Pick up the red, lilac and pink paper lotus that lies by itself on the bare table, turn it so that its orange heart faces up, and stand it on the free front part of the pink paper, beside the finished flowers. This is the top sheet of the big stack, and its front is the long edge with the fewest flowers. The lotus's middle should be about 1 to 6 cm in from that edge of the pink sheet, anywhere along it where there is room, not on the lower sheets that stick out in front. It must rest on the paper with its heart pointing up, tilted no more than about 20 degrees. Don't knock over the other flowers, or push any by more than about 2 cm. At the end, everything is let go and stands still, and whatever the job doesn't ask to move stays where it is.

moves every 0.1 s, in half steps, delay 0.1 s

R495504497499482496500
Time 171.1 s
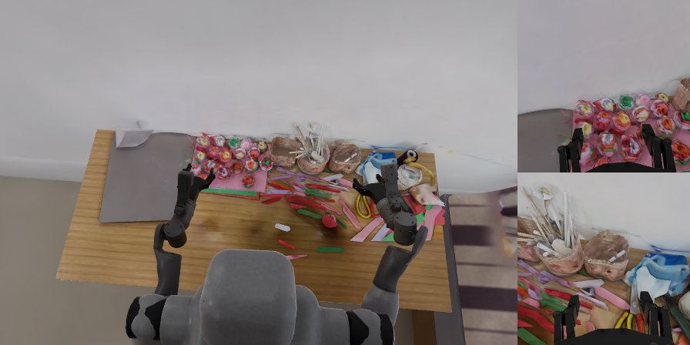C568 R593783358485558580598499519072e581774234 L455785369520527594598497480072e431775228

R493506495499464492500
R494518487496450486500
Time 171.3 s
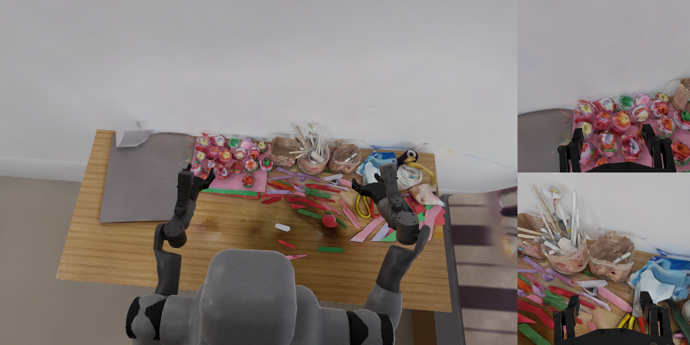C568 R591783358478558579596498528072e585772234 L455785369520527594598497480072e431775228

R488526484494440485500
R487530480494438483500
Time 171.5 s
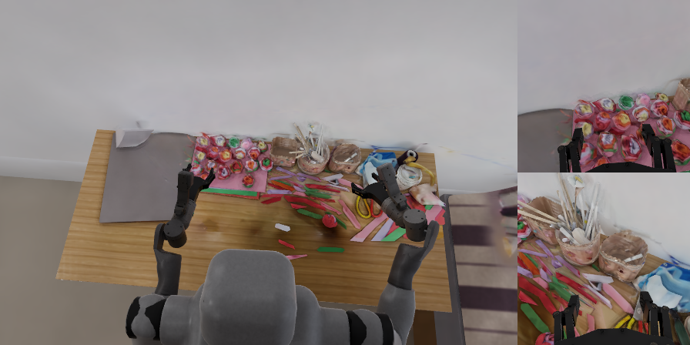C568 R589785356465560572588494548072e593768234 L455785369520527594598497480072e431775228

R485530480496440482500
R483532478496438482500e584430535
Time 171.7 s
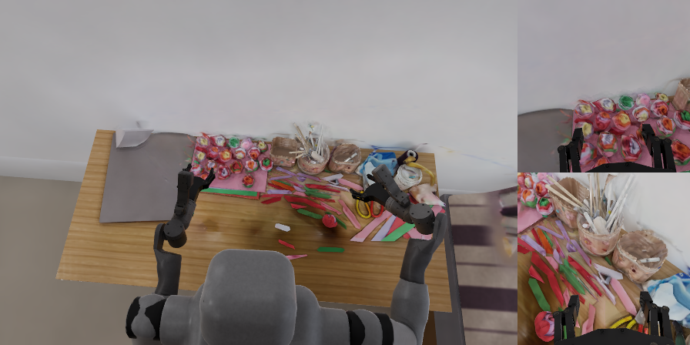C568 R587788354453563562574490567072e602762237 L455785369520527594598497480072e431775228

R481532478494438485500e577426548
R489536477494440483500
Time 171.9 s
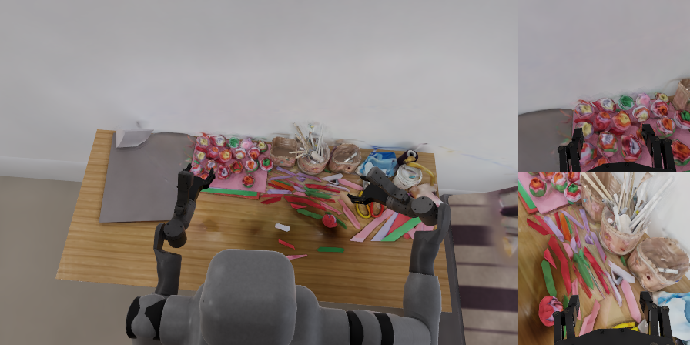C568 R584790351443567549555487582072e609756241 L455785369520527594598497480072e431775228

R483530482496444484500
R486524488496452486500e532446558
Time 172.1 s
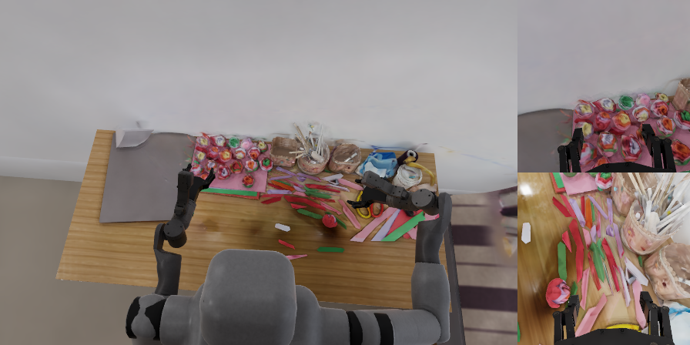C568 R582794348438571534535486593072e614751247 L455785369520527594598497480072e431775228

R488520488498456488500e538432555
R496522486498460488500
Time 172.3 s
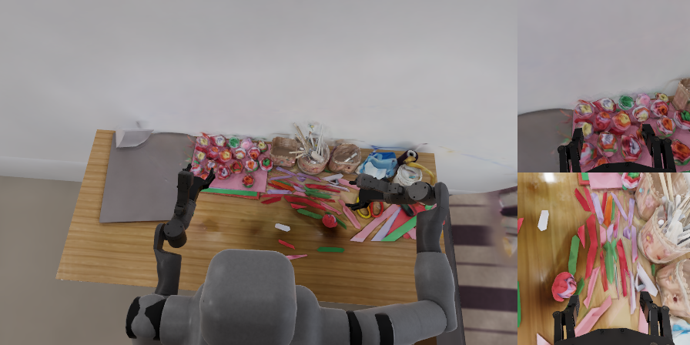C568 R580796347436573522518486597072e617746253 L455785369520527594598497480072e431775228

R492522487496462488500
R490518489497464490500
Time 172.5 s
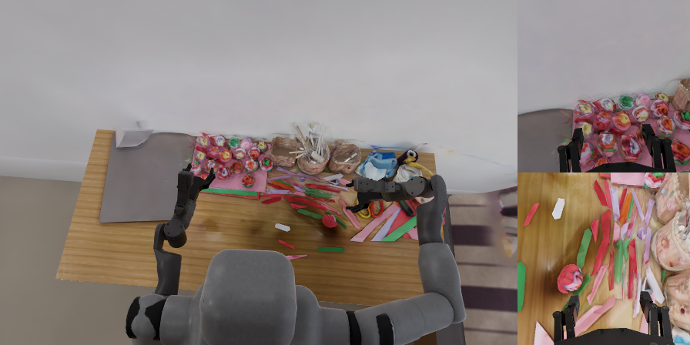C568 R579799345436576512502486599072e619740258 L455785369520527594598497480072e431775228

R495518491498464488500
R494520489498462488500
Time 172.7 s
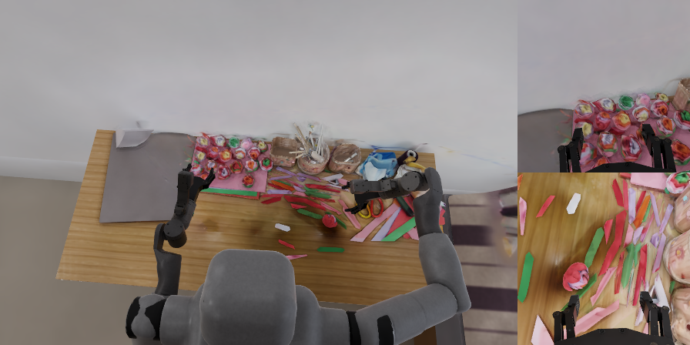C568 R577801343437578503489487599072e620736264 L455785369520527594598497480072e431775228

R490520489498460488500
R488524488496452486500
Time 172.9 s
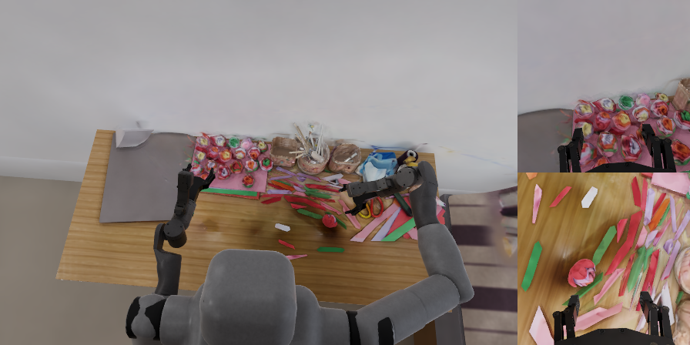C568 R576803342441580493474489596072e619731270 L455785369520527594598497480072e431775228

R486526486496446486500e468444587
R490530489498442484500
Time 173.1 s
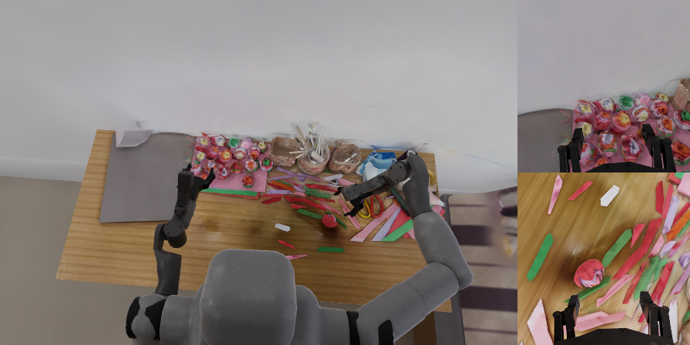C568 R574806339446582482456491590072e617726278 L455785369520527594598497480072e431775228

R492532489498438482500
R495526493498450486500
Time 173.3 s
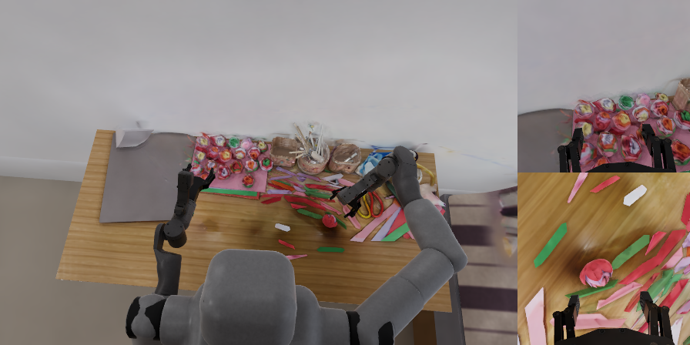C568 R573810338456584470437495578072e612722286 L455785369520527594598497480072e431775228

R500520498498462488500
R504510499499482494500
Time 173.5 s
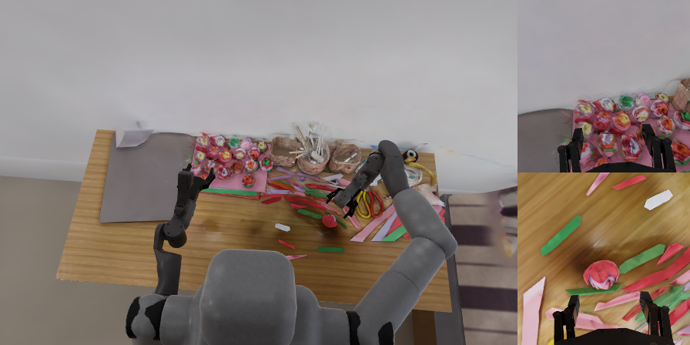C568 R572812337465586463425498566072e607720293 L455785369520527594598497480072e431775228

hold
hold
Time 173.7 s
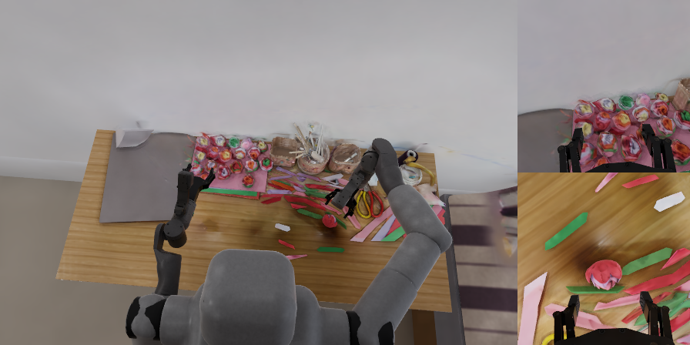C568 R572813337469586461421500562072e604719295 L455785369520527594598497480072e431775228

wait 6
R498506498
R497510496500498500500
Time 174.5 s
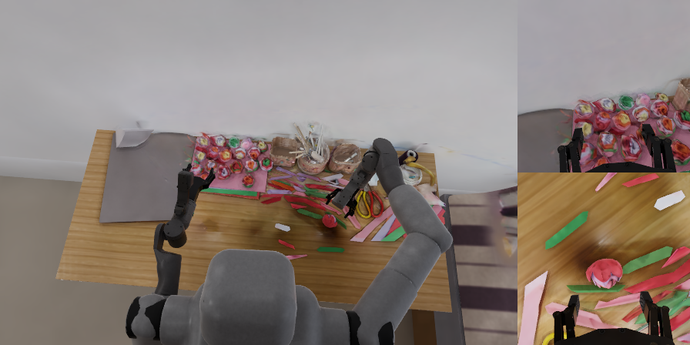C568 R572813337468586461422499562072e605719295 L455785369520527594598497480072e431775228

R494538483500494498500
R484566472500492498500e481512511
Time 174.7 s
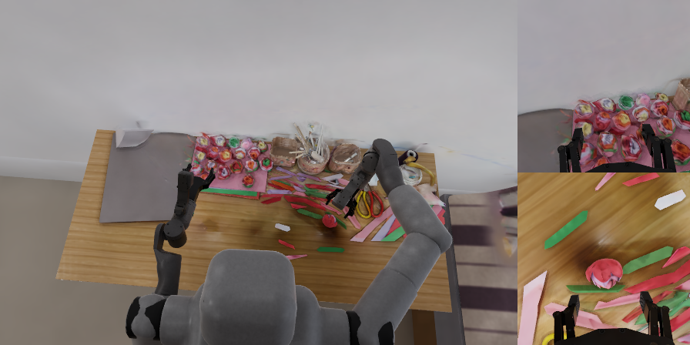C568 R572815337469587461421499562072e604720295 L455785369520527594598497480072e431775228

R481564466496494501500e480510513
R492550471498494498500
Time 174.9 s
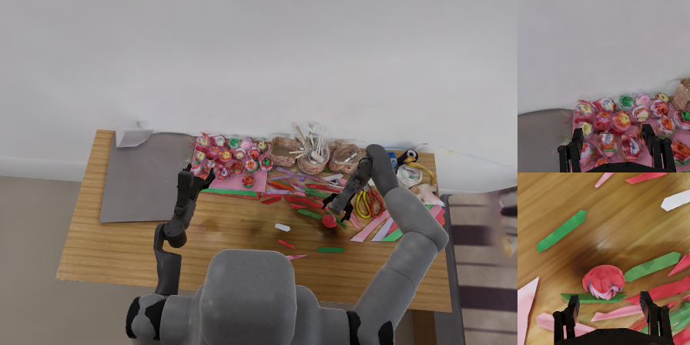C568 R570822334469587461420499560072e603721296 L455785369520527594598497480072e431775228

R494534483500498498494
R490524483498498500494
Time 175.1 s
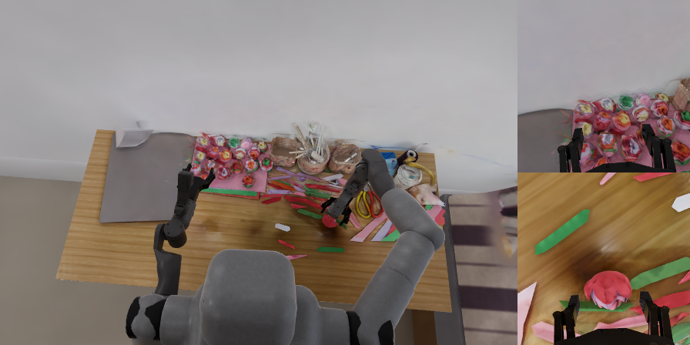C568 R570826332470587460419499559071e602722296 L455785369520527594598497480072e431775228

R493512491498498500488
R497506496498498500488e493496507
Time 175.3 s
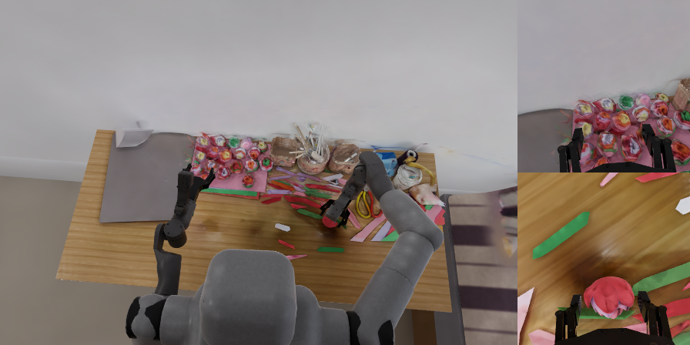C568 R569828331470587460419500559065e601723296 L455785369520527594598497480072e431775228

R500502498500500500488
R500500500500500498488
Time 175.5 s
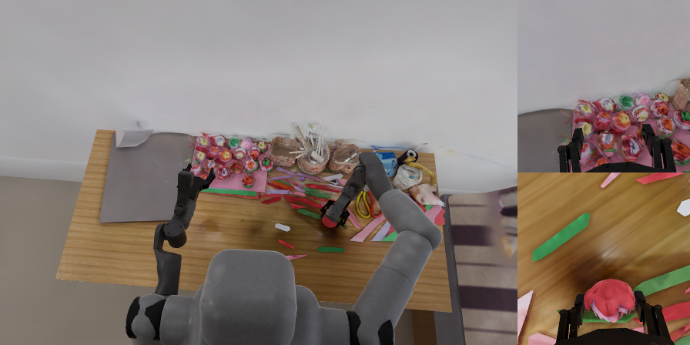C568 R569828331470586459419499559057e601723297 L455785369520527594598497480072e431775228

R500500498500500498488
R498502500500500500488
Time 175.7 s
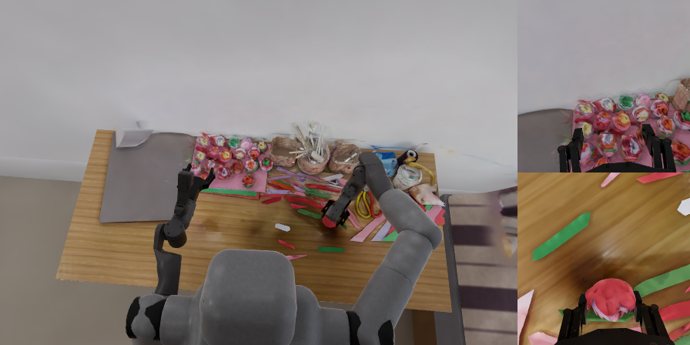C568 R569828331470586459419500559048e601723297 L455785369520527594598497480072e431775228

R490484501506500497488
R482466502511500492488
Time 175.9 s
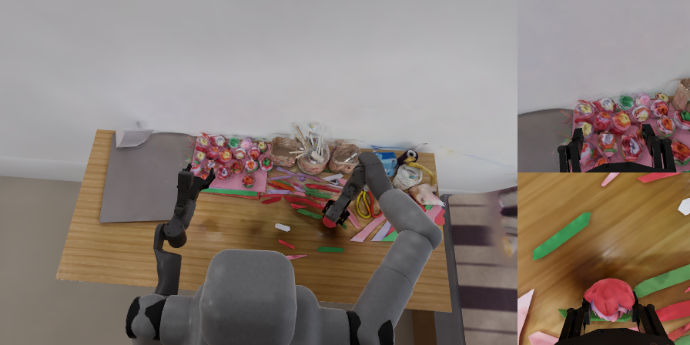C568 R569828331471587460419500559041e601722297 L455785369520527594598497480072e431775228

R478462503513498492488
R478470503515498492488
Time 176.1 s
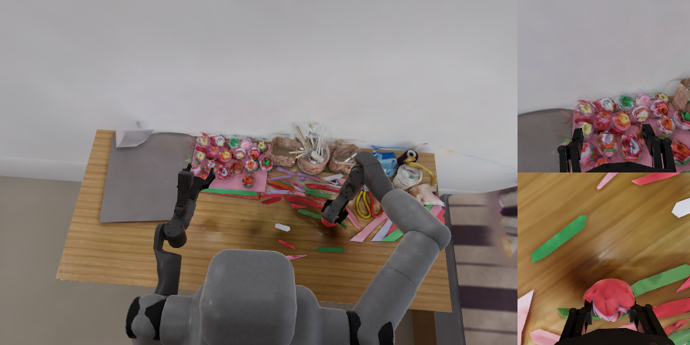C568 R567824331474590464419500559038e604718295 L455785369520527594598497480072e431775228

R488484500507498495494
R495492497502500498494
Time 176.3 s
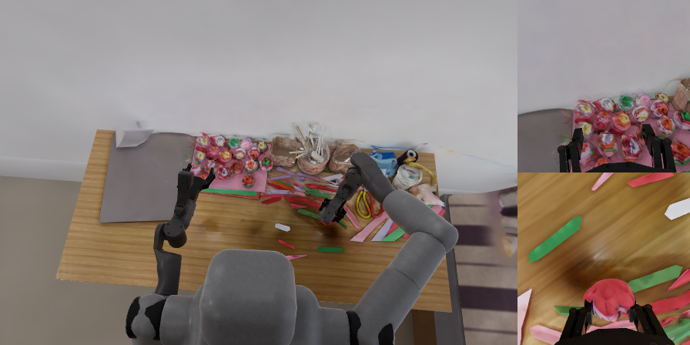C568 R565822332476592468419500558038e606715294 L455785369520527594598497480072e431775228

R500500498500500498494
R500500498500500500504
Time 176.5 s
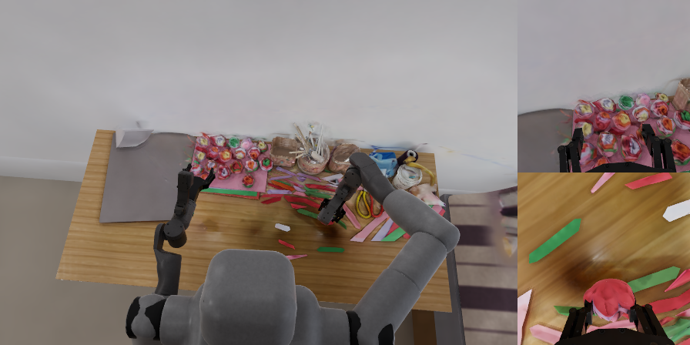C568 R564822331477592468419500558038e606715294 L455785369520527594598497480072e431775228

hold
hold
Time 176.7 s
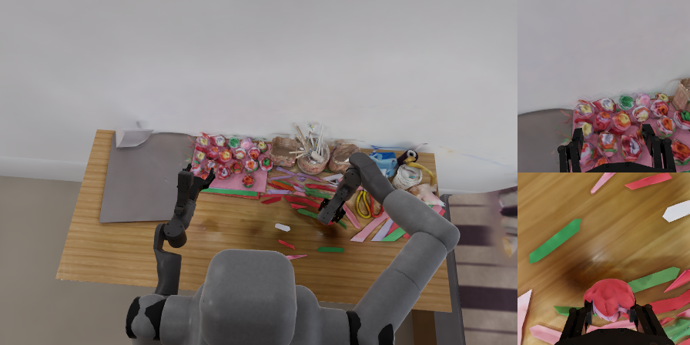C568 R564822331477592468419500558038e606715294 L455785369520527594598497480072e431775228

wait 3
R470492504504498497500
R440482506507498495500
R402482510515494492500
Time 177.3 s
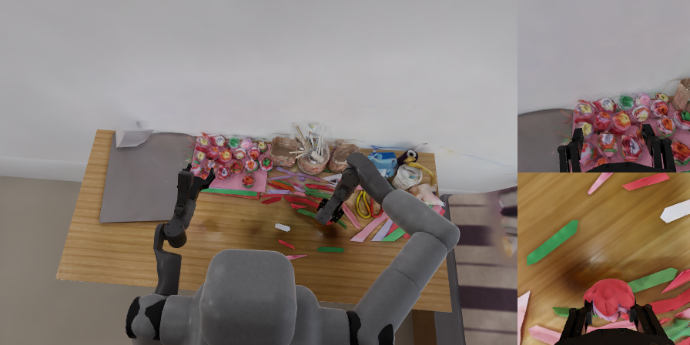C568 R561821332479593470419500559038e606714295 L455785369520527594598497480072e431775228

R385486514520490487500
R372490510524486485500
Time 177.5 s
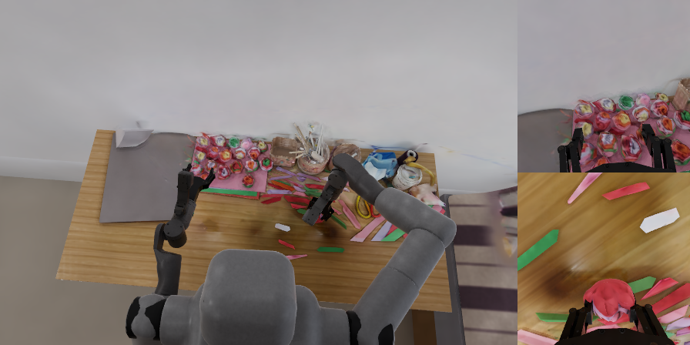C568 R552820333483596475418501558038e603712297 L455785369520527594598497480072e431775228

R374494512528486484500
R374498510534486481500
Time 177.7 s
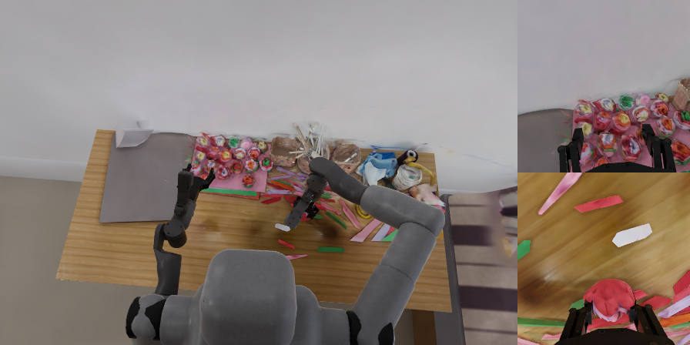C568 R539819335491598484416501554038e597711302 L455785369520527594598497480072e431775228

R374502512539484478500
R378508505543480478500
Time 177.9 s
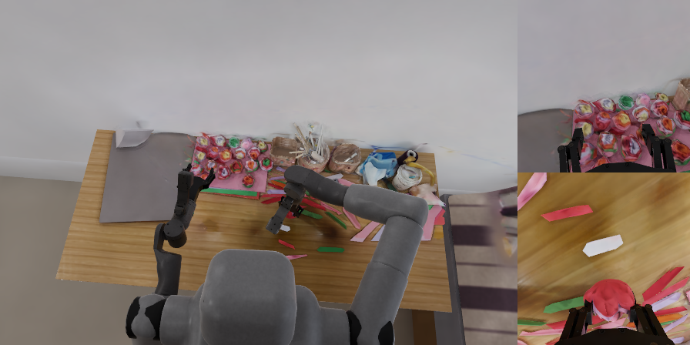C568 R527819337499600498414500551038e588711306 L455785369520527594598497480072e431775228

R385512504545482476500
R403518499543482478500
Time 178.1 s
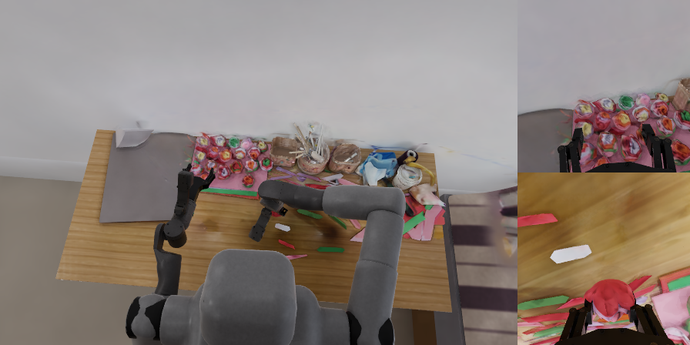C568 R515820339507598516411499546038e575712311 L455785369520527594598497480072e431775228

R417524499542482480500
R447528499534488483500e407538497
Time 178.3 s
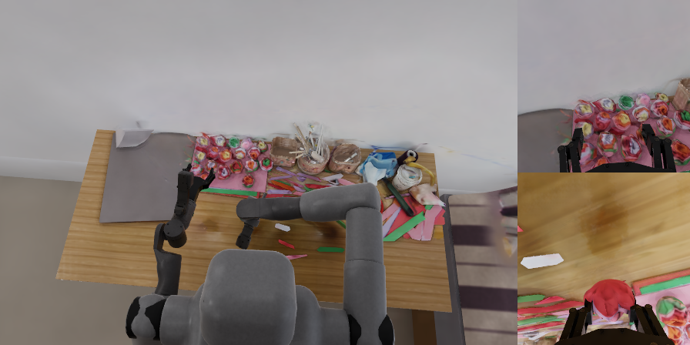C568 R506821340513594532408499540038e562714313 L455785369520527594598497480072e431775228

R464528499529490488500e432540489
R483526496519494491500
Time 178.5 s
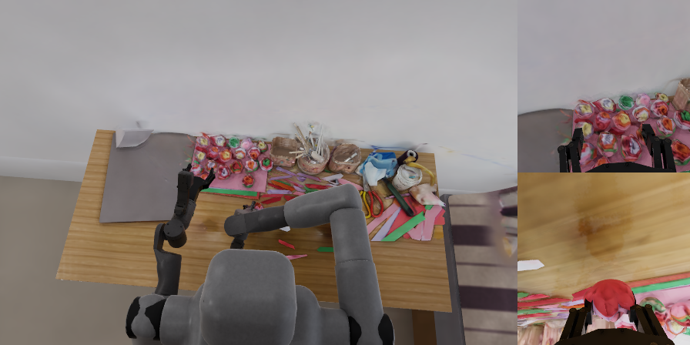C568 R501823341517588545407499536038e553717312 L455785369520527594598497480072e431775228

R489522493513496494500
R496512499508498497500
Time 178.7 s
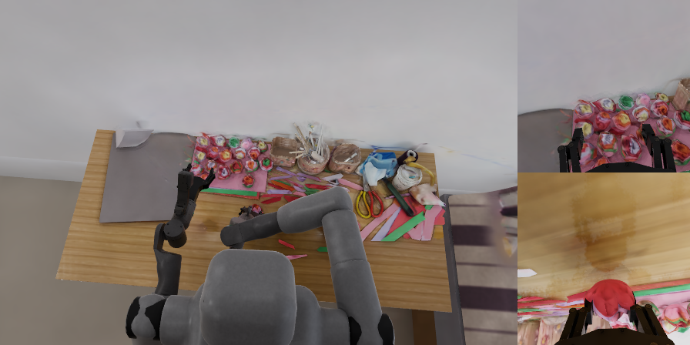C568 R499826341518584551406500534038e549719311 L455785369520527594598497480072e431775228

R497508496
R500502500
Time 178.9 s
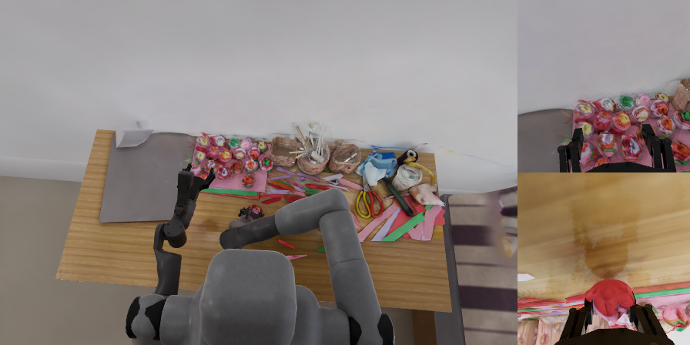C568 R499827340518583552406500533038e548721311 L455785369520527594598497480072e431775228

hold
hold
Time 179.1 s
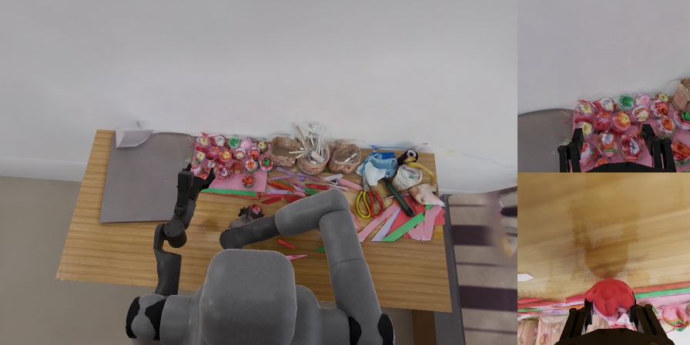C568 R499827340518583553406500533038e548721311 L455785369520527594598497480072e431775228

R500502498500500500536
R500504498500500500536
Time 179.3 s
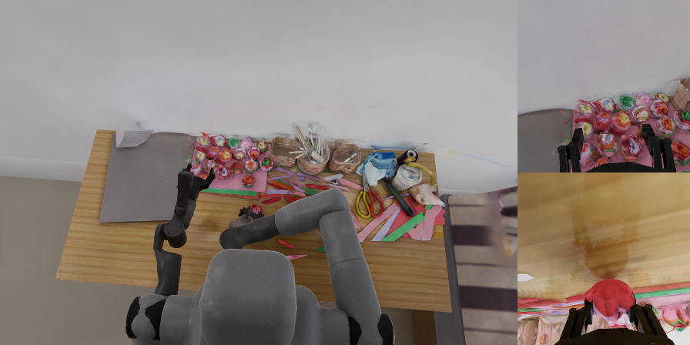C568 R499827340518583552406500533043e548721311 L455785369520527594598497480072e431775228

R500502500500500500524
R498500500500500500507
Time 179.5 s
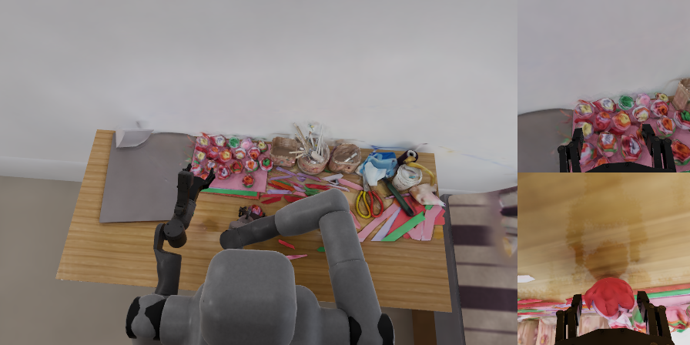C568 R499827340518583552406500533068e548721311 L455785369520527594598497480072e431775228

R498482502
R498464502
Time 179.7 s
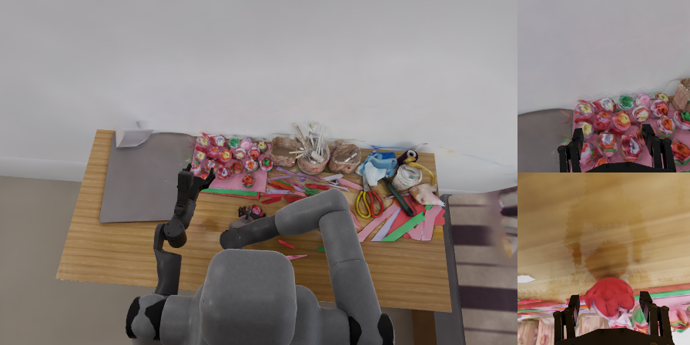C568 R499827340519583552406500533072e548721311 L455785369520527594598497480072e431775228

R517446508498502500500e532468510
R536438513496504499500e546458512
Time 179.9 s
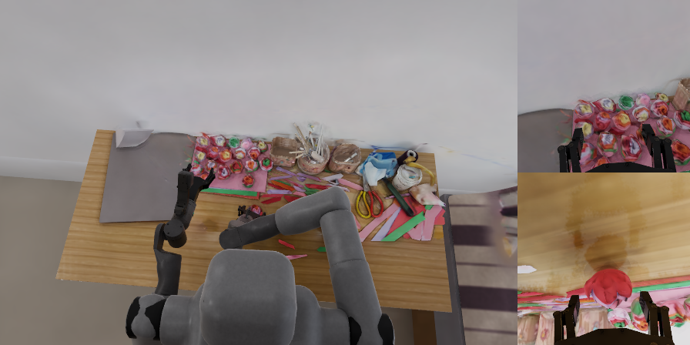C568 R499823340519583552406501533072e549718312 L455785369520527594598497480072e431775228

R570432525492510497500 L525512488487496492500
R595424531487512496500 L550524479473492484500
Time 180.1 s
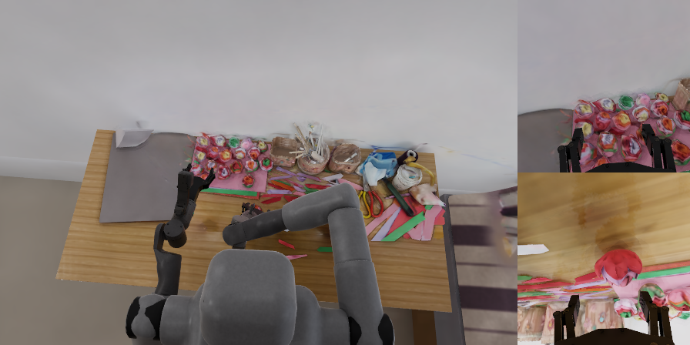C568 R505817341521585549406502535072e555713313 L455786369519529594598496481072e432776228

R618434534486514498500 L583528458466496485500e541508504
R624448531484516500500 L598536438462500489500e536504499
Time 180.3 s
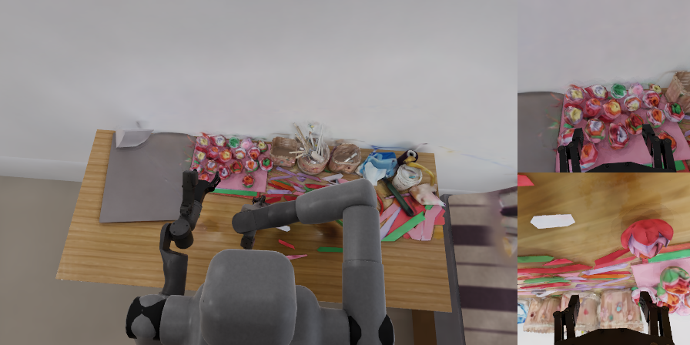C568 R515810344524587543408506539072e565707313 L461789365518539590598489485072e437776228

R630462518483518506500e607434473 L605538425464508499500
R627466511481518511500e609436458 L602540421466510503500
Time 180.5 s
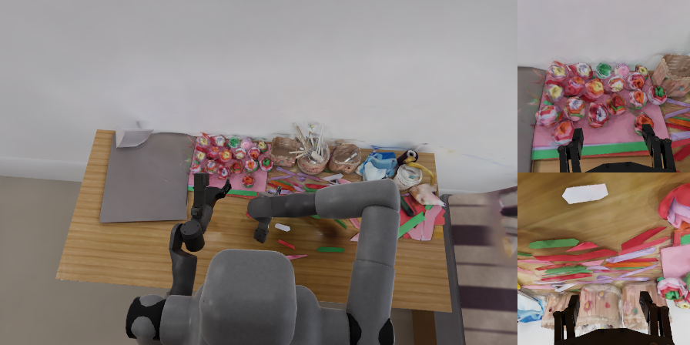C568 R528806346526590536410508544072e576702311 L471794358520551583598485486072e441777228

R619468501484516514500 L593544416467514511500
R602472492485516522500 L589548413468520515500e512502502
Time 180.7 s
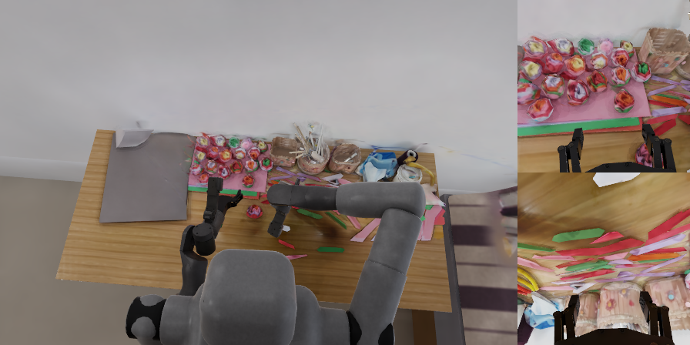C568 R541803347523593528413508548072e588696306 L480799350521562575598486485072e445777227

R567476485491510519500 L564534437480516513500e491502509
R539476489496508515500 L539520462490512512500
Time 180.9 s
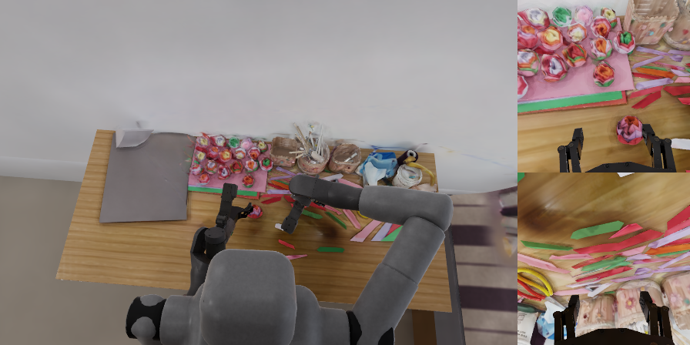C568 R550800345517596522415504552072e598694300 L488804342522571567597489480072e447777227

R515486490497502508500e521482479 L531526463488514512500
R504492501e501484496 L531530459488516514500
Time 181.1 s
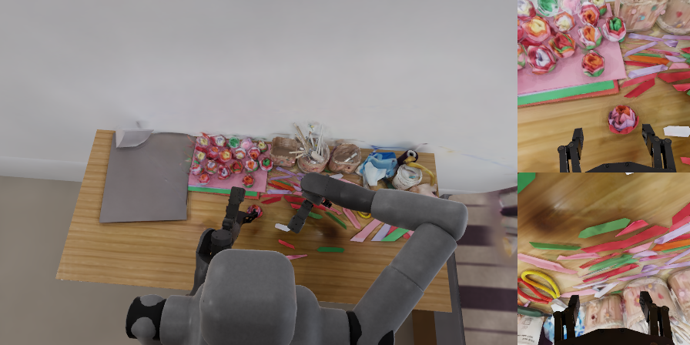C568 R553799344514597520416501554072e603693296 L492806337522575563597492476072e446777228

L522528469490516516500e449508539
L515526480492516515500e432510560
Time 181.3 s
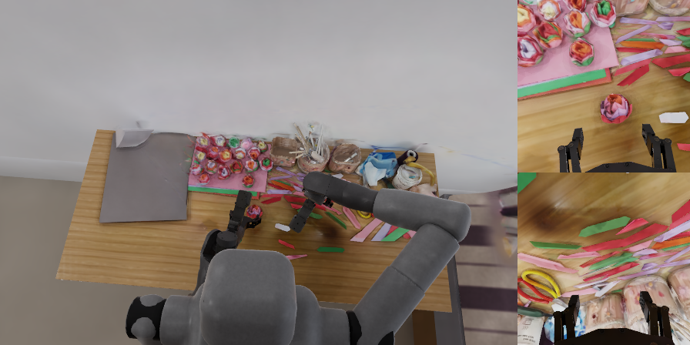C568 R554798344513597520416500554072e603691296 L495809333522579558596495471072e444777230

L500512498500510512500
hold
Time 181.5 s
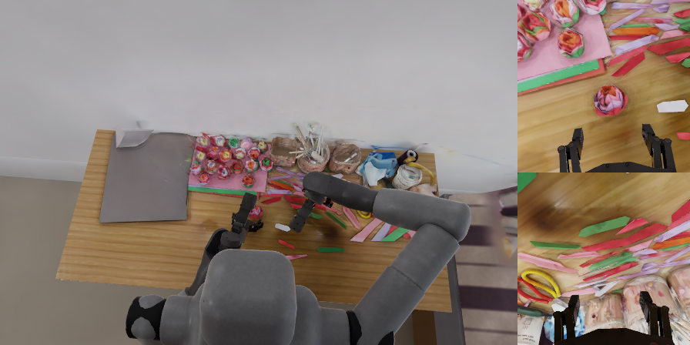C568 R554798344513597520416500554072e603691296 L496812331520581555594499467072e438778235

hold
hold
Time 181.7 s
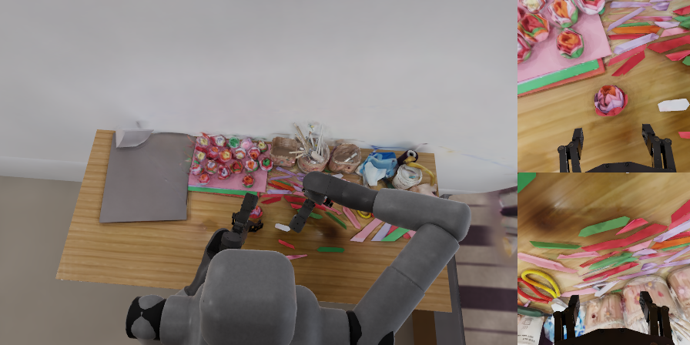C568 R553798344513597520416500554072e603691296 L496812331520581555594500466072e438778236

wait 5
L506522517494496501500
L513544533488494504500e517510550
L514552540488494504500e509508563
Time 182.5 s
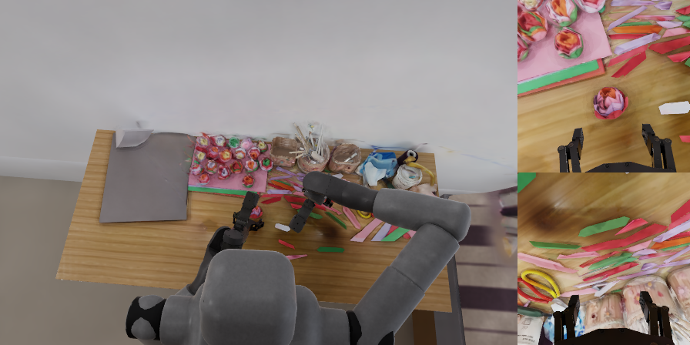C568 R553798344513597520416500554072e603691296 L497815333519583553595499467072e439779239

L510550545495496505500
L509542533494498503500
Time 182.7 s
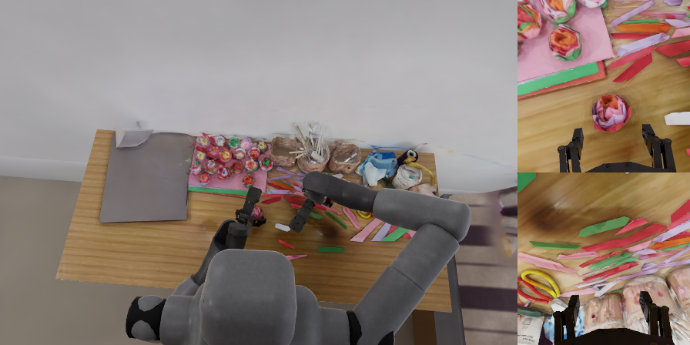C568 R553798344513597520416500554072e603691296 L498820338517585550595499469072e440780245

L509534523494498501500
L506524517498498500494e485498536
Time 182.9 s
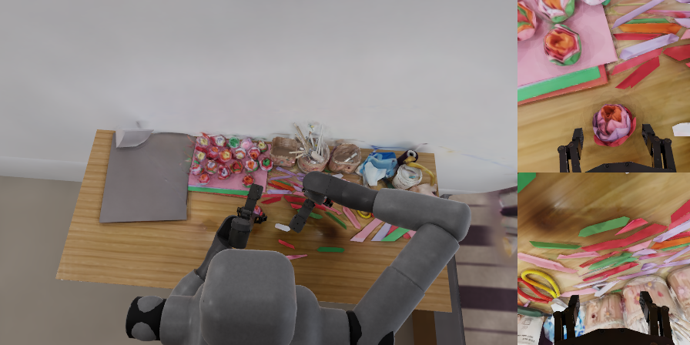C568 R553798344513597520416500554072e603691296 L499825340516586549595500470072e441780249

L504516512498498500494e473496536
L497508508501500504488
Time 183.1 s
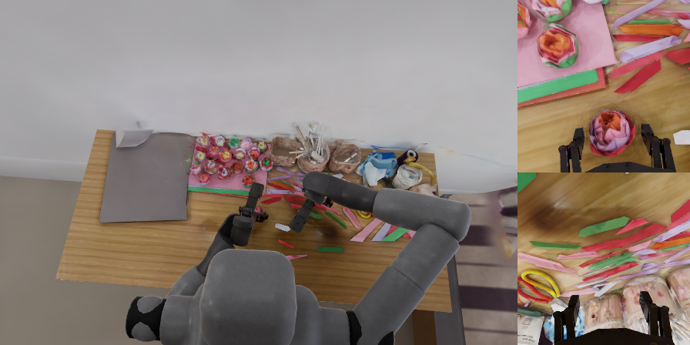C568 R553798344513597520416500554072e603691296 L500827342516586548596498471069e440780252

L499500504502500502488
L500500500500500500488
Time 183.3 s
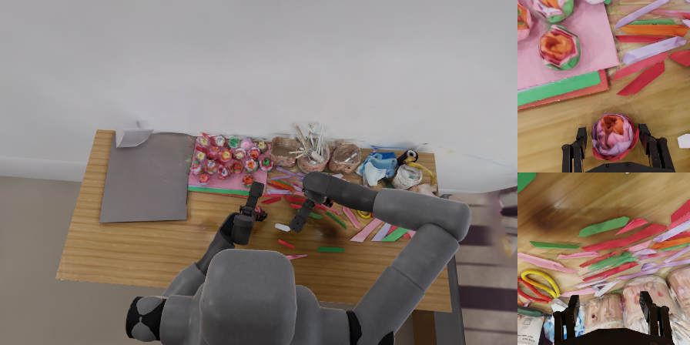C568 R553798344513597520416500554072e603691296 L500827342515586548596500471061e438779254

L500500500500500500488
L500500500500500500488
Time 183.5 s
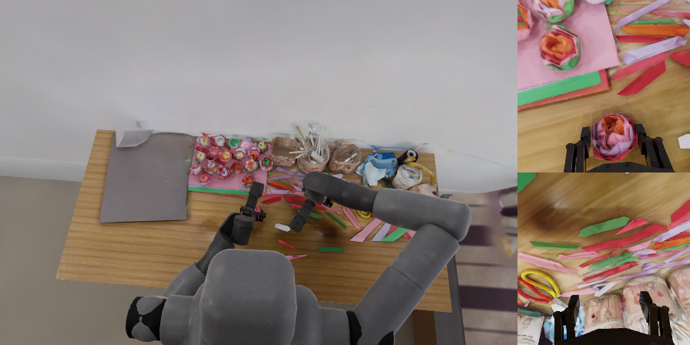C568 R553798344513597520416500554072e603691296 L500828342515586548596500471052e438779254

L500500500500500500488
L499482504506500497488
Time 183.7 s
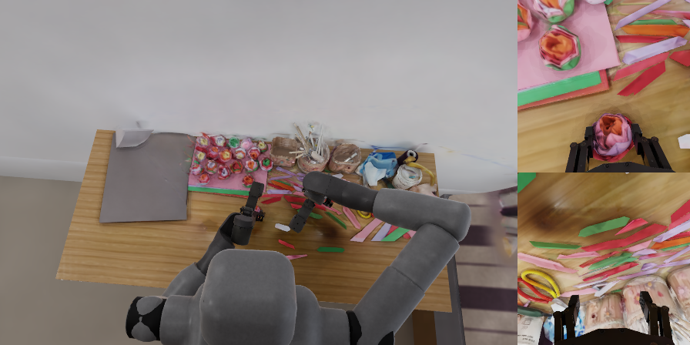C568 R553798344513597520416500554072e603691296 L500828342515586548596500471044e438779254

L495466507512500496488
L493466507516500496488
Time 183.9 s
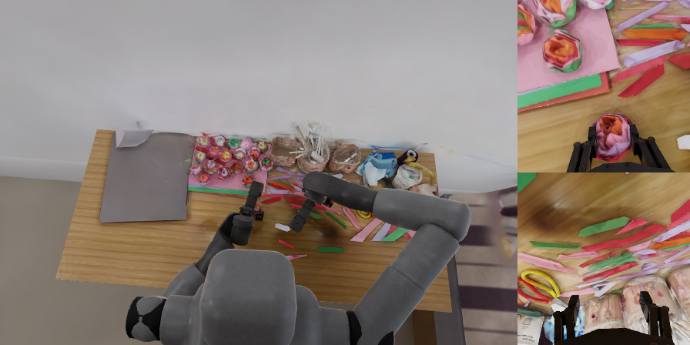C568 R553798344513597520416500554072e603691296 L499825343516585551596500471038e437779254

L495472507517502494488e448490505
L496486501510502497494e461492510
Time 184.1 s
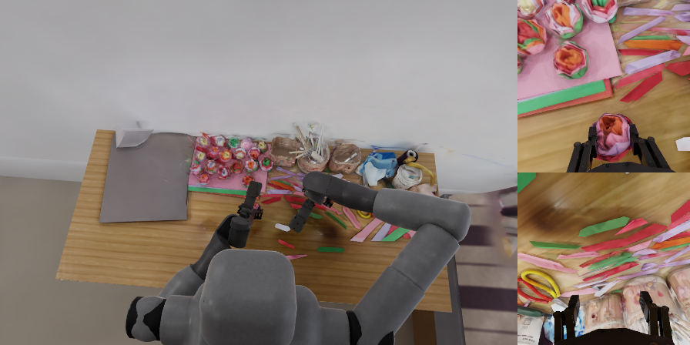C568 R553798344513597520416500554072e603691296 L499822344517581556596499471038e433779253

L498494500502502502494
L502496502500500500494
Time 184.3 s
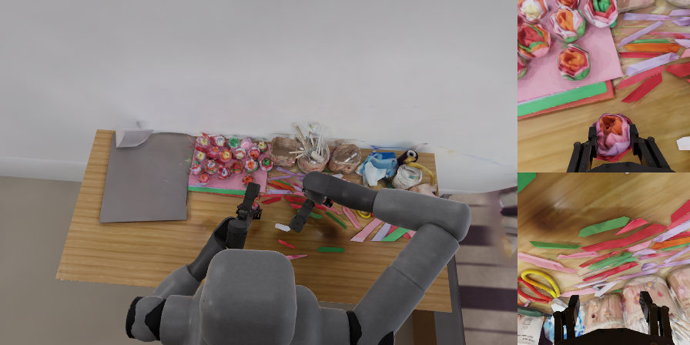C568 R553798344513597520416500554072e603691296 L498821344518580557596500471038e430778254

L502498502500500500504
hold
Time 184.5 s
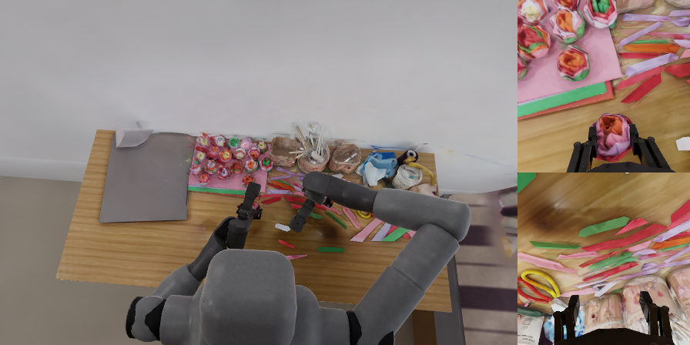C568 R553798344513597520416500554072e603691296 L498821344518580557596500471038e430778254

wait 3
L487494522516494496500
L472488544531488494500
L443492567542486494500
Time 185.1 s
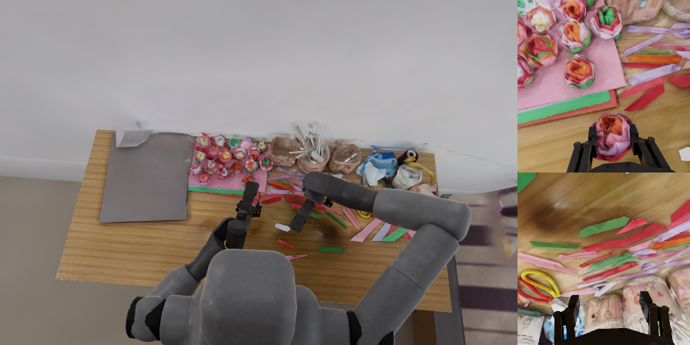C568 R553798344513597520416500554072e603691296 L497819349517574565597500474038e427777254

L427496585548484493500
L423508582544482494500
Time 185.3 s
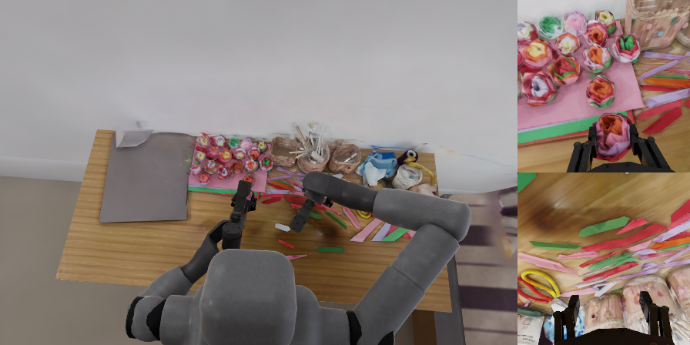C568 R553798344513597520416500554072e603691296 L491817357516561578598501480038e422776254

L433518570540484494500
L452532549534486495500
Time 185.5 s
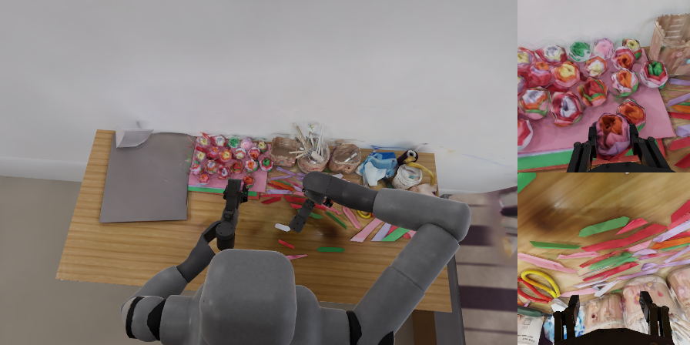C568 R553798344513597520416500554072e603691296 L483816366512546588599500487038e419775254

L470542532530488496500
L490536518518494498500
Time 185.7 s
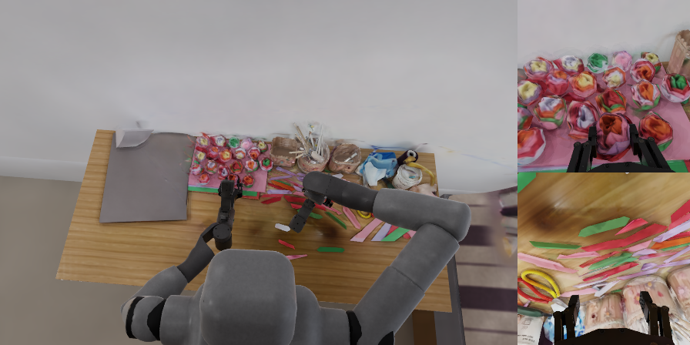C568 R553798344513597520416500554072e603691296 L479819371508534594600500492038e420775254

L497530508506498499500
L501510506
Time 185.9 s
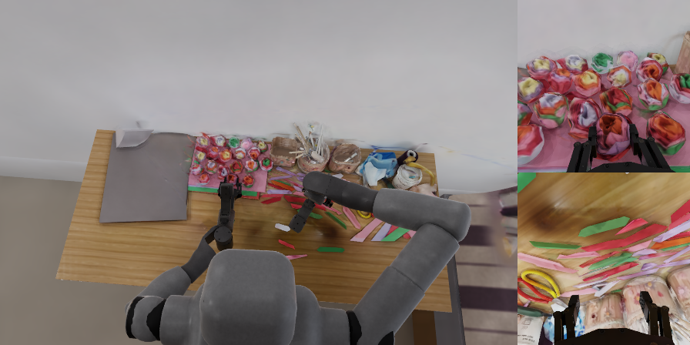C568 R553798344513597520416500554072e603691296 L478823373506530595600500494038e422776254

L500504502
hold
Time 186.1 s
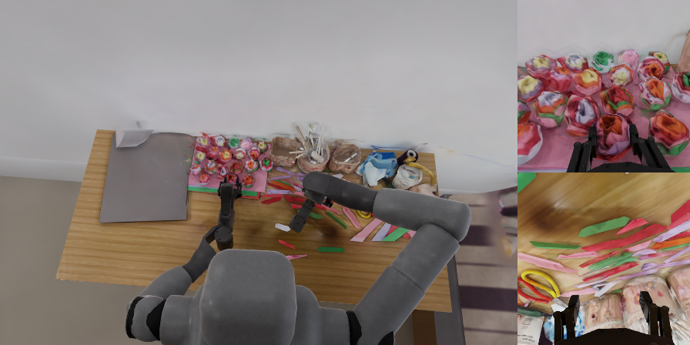C568 R553798344513597520416500554072e603691296 L478824373506530595600499494038e423776255

Le507504495
Le507504495
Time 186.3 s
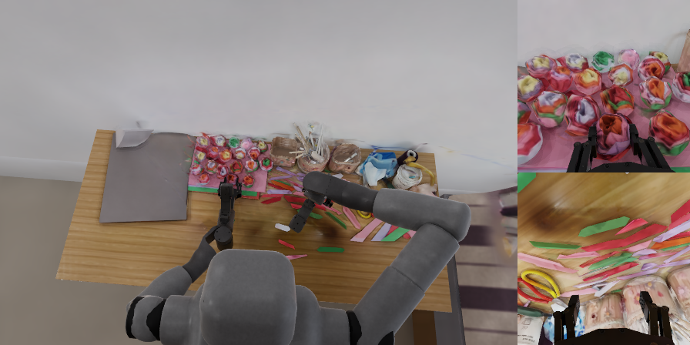C568 R553798344513597520416500554072e603691296 L478824373506529595600499494038e423776254

hold
hold
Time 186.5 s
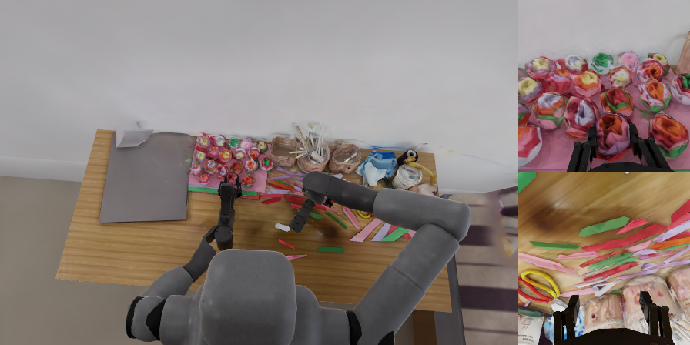C568 R553798344513597520416500554072e603691296 L478824373506529596600499494038e423776254

hold
L502504498500500502516
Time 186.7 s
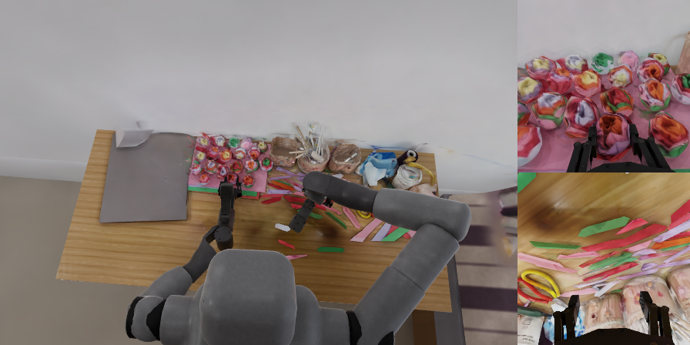C568 R553798344513597520416500554072e603691296 L478824373506529595600499494038e423776254

L502508500500500502516
L500506500500498500510
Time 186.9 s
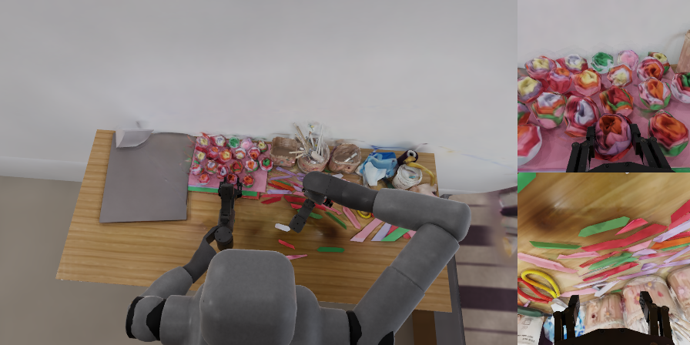C568 R553798344513597520416500554072e603691296 L478824373506529595600500494047e424776254

hold
L500484474498500500500
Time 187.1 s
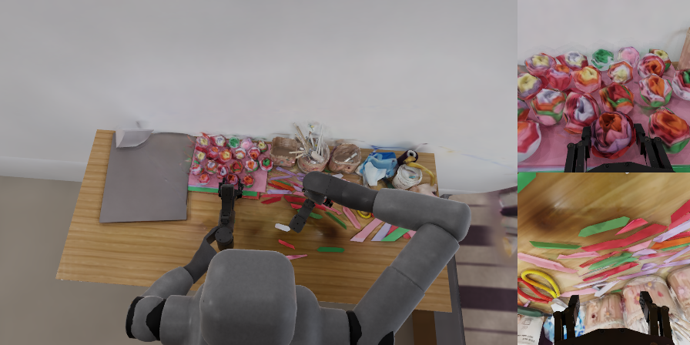C568 R553798344513597520416500554072e603691296 L478825373506529595600500494052e424776254

L496470446494500501500
L497462424492502501500
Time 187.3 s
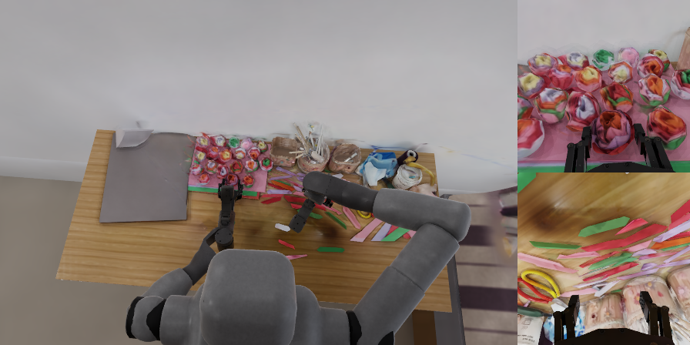C568 R553798344513597520416500554072e603691296 L477823370505531595600500495052e422776251

L499458417492502499500
L501468435494500499519
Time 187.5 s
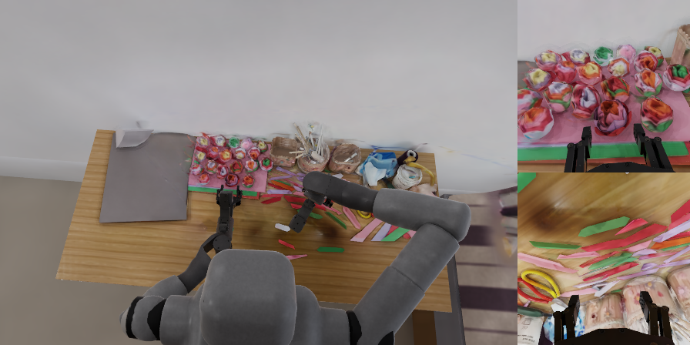C568 R553798344513597520416500554072e603691296 L477819362505534594600501494052e418774247

L502478457496500499519
L501488480498500500512
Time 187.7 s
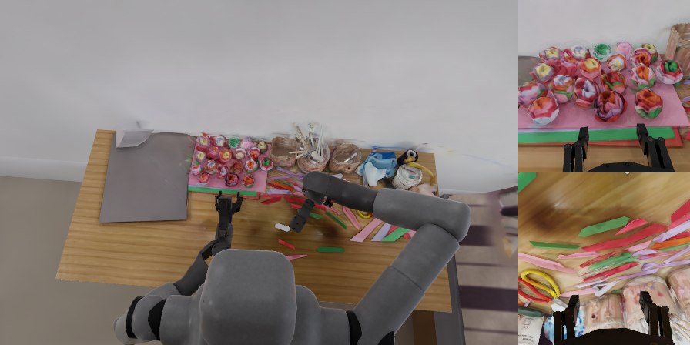C568 R553798344513597520416500554072e603691296 L477817356505536593600500494064e416773243

L499496494
hold
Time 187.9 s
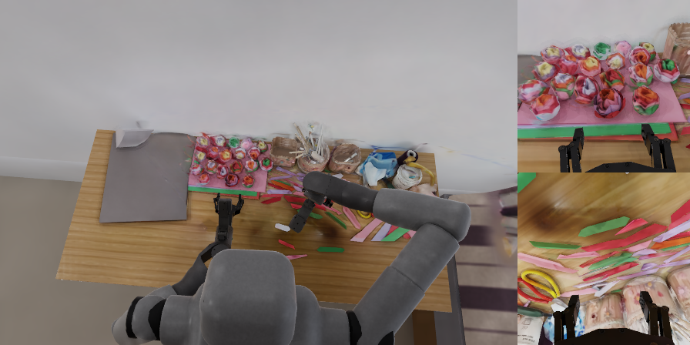C568 R553798344513597520416500554072e603691296 L477816354505536593600500494071e415773242

hold
hold
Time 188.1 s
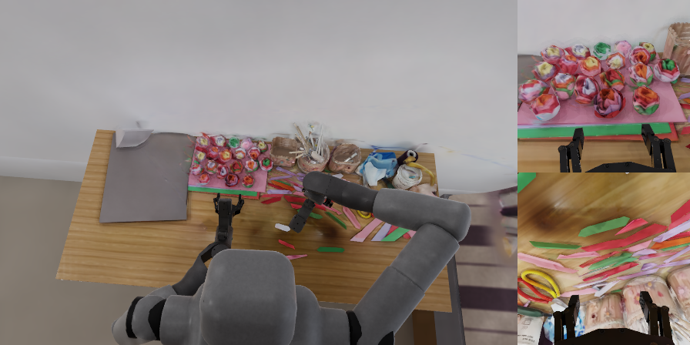C568 R553798344513597520416500554072e603691296 L477816354505536593600500494071e415773242

hold
hold
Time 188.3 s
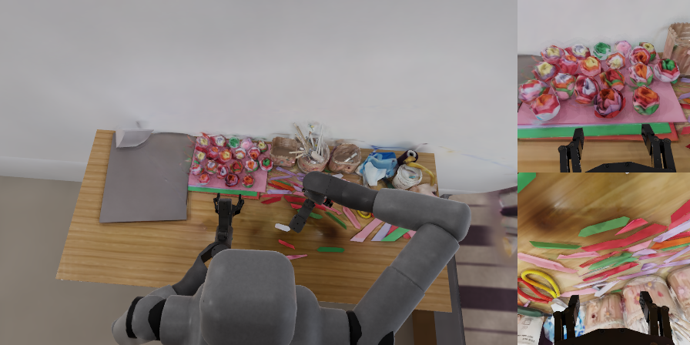C568 R553798344513597520416500554072e603691296 L477816354505536593600500494071e415773242

hold
hold
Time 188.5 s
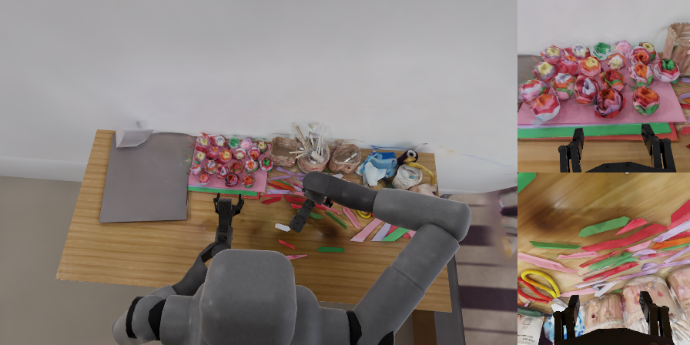C568 R553798344513597520416500554072e603691296 L477816354505536593600501494071e415773242

hold
hold
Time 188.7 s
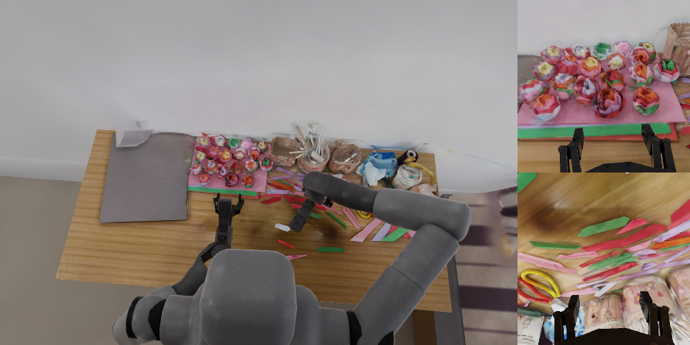C568 R553798344513597520416500554072e603691296 L477816354505536593600501494071e415773241

hold
hold
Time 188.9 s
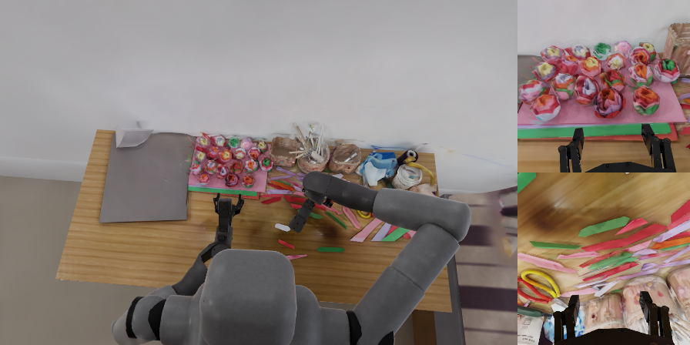C568 R553798344513597520416500554072e603691296 L477816354505536593600501494071e415773241

hold
hold
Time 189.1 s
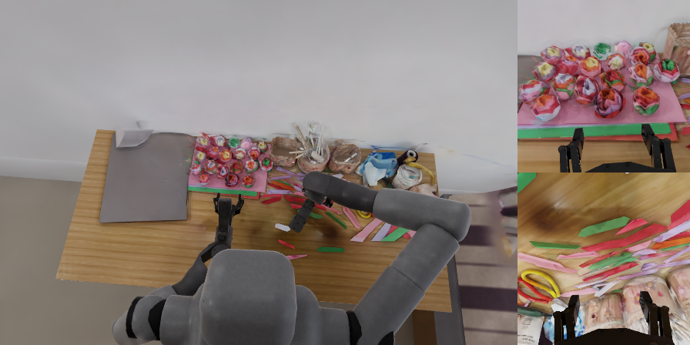C568 R553798344513597520416500554072e603691296 L477816354505536593600501494071e415773241

done
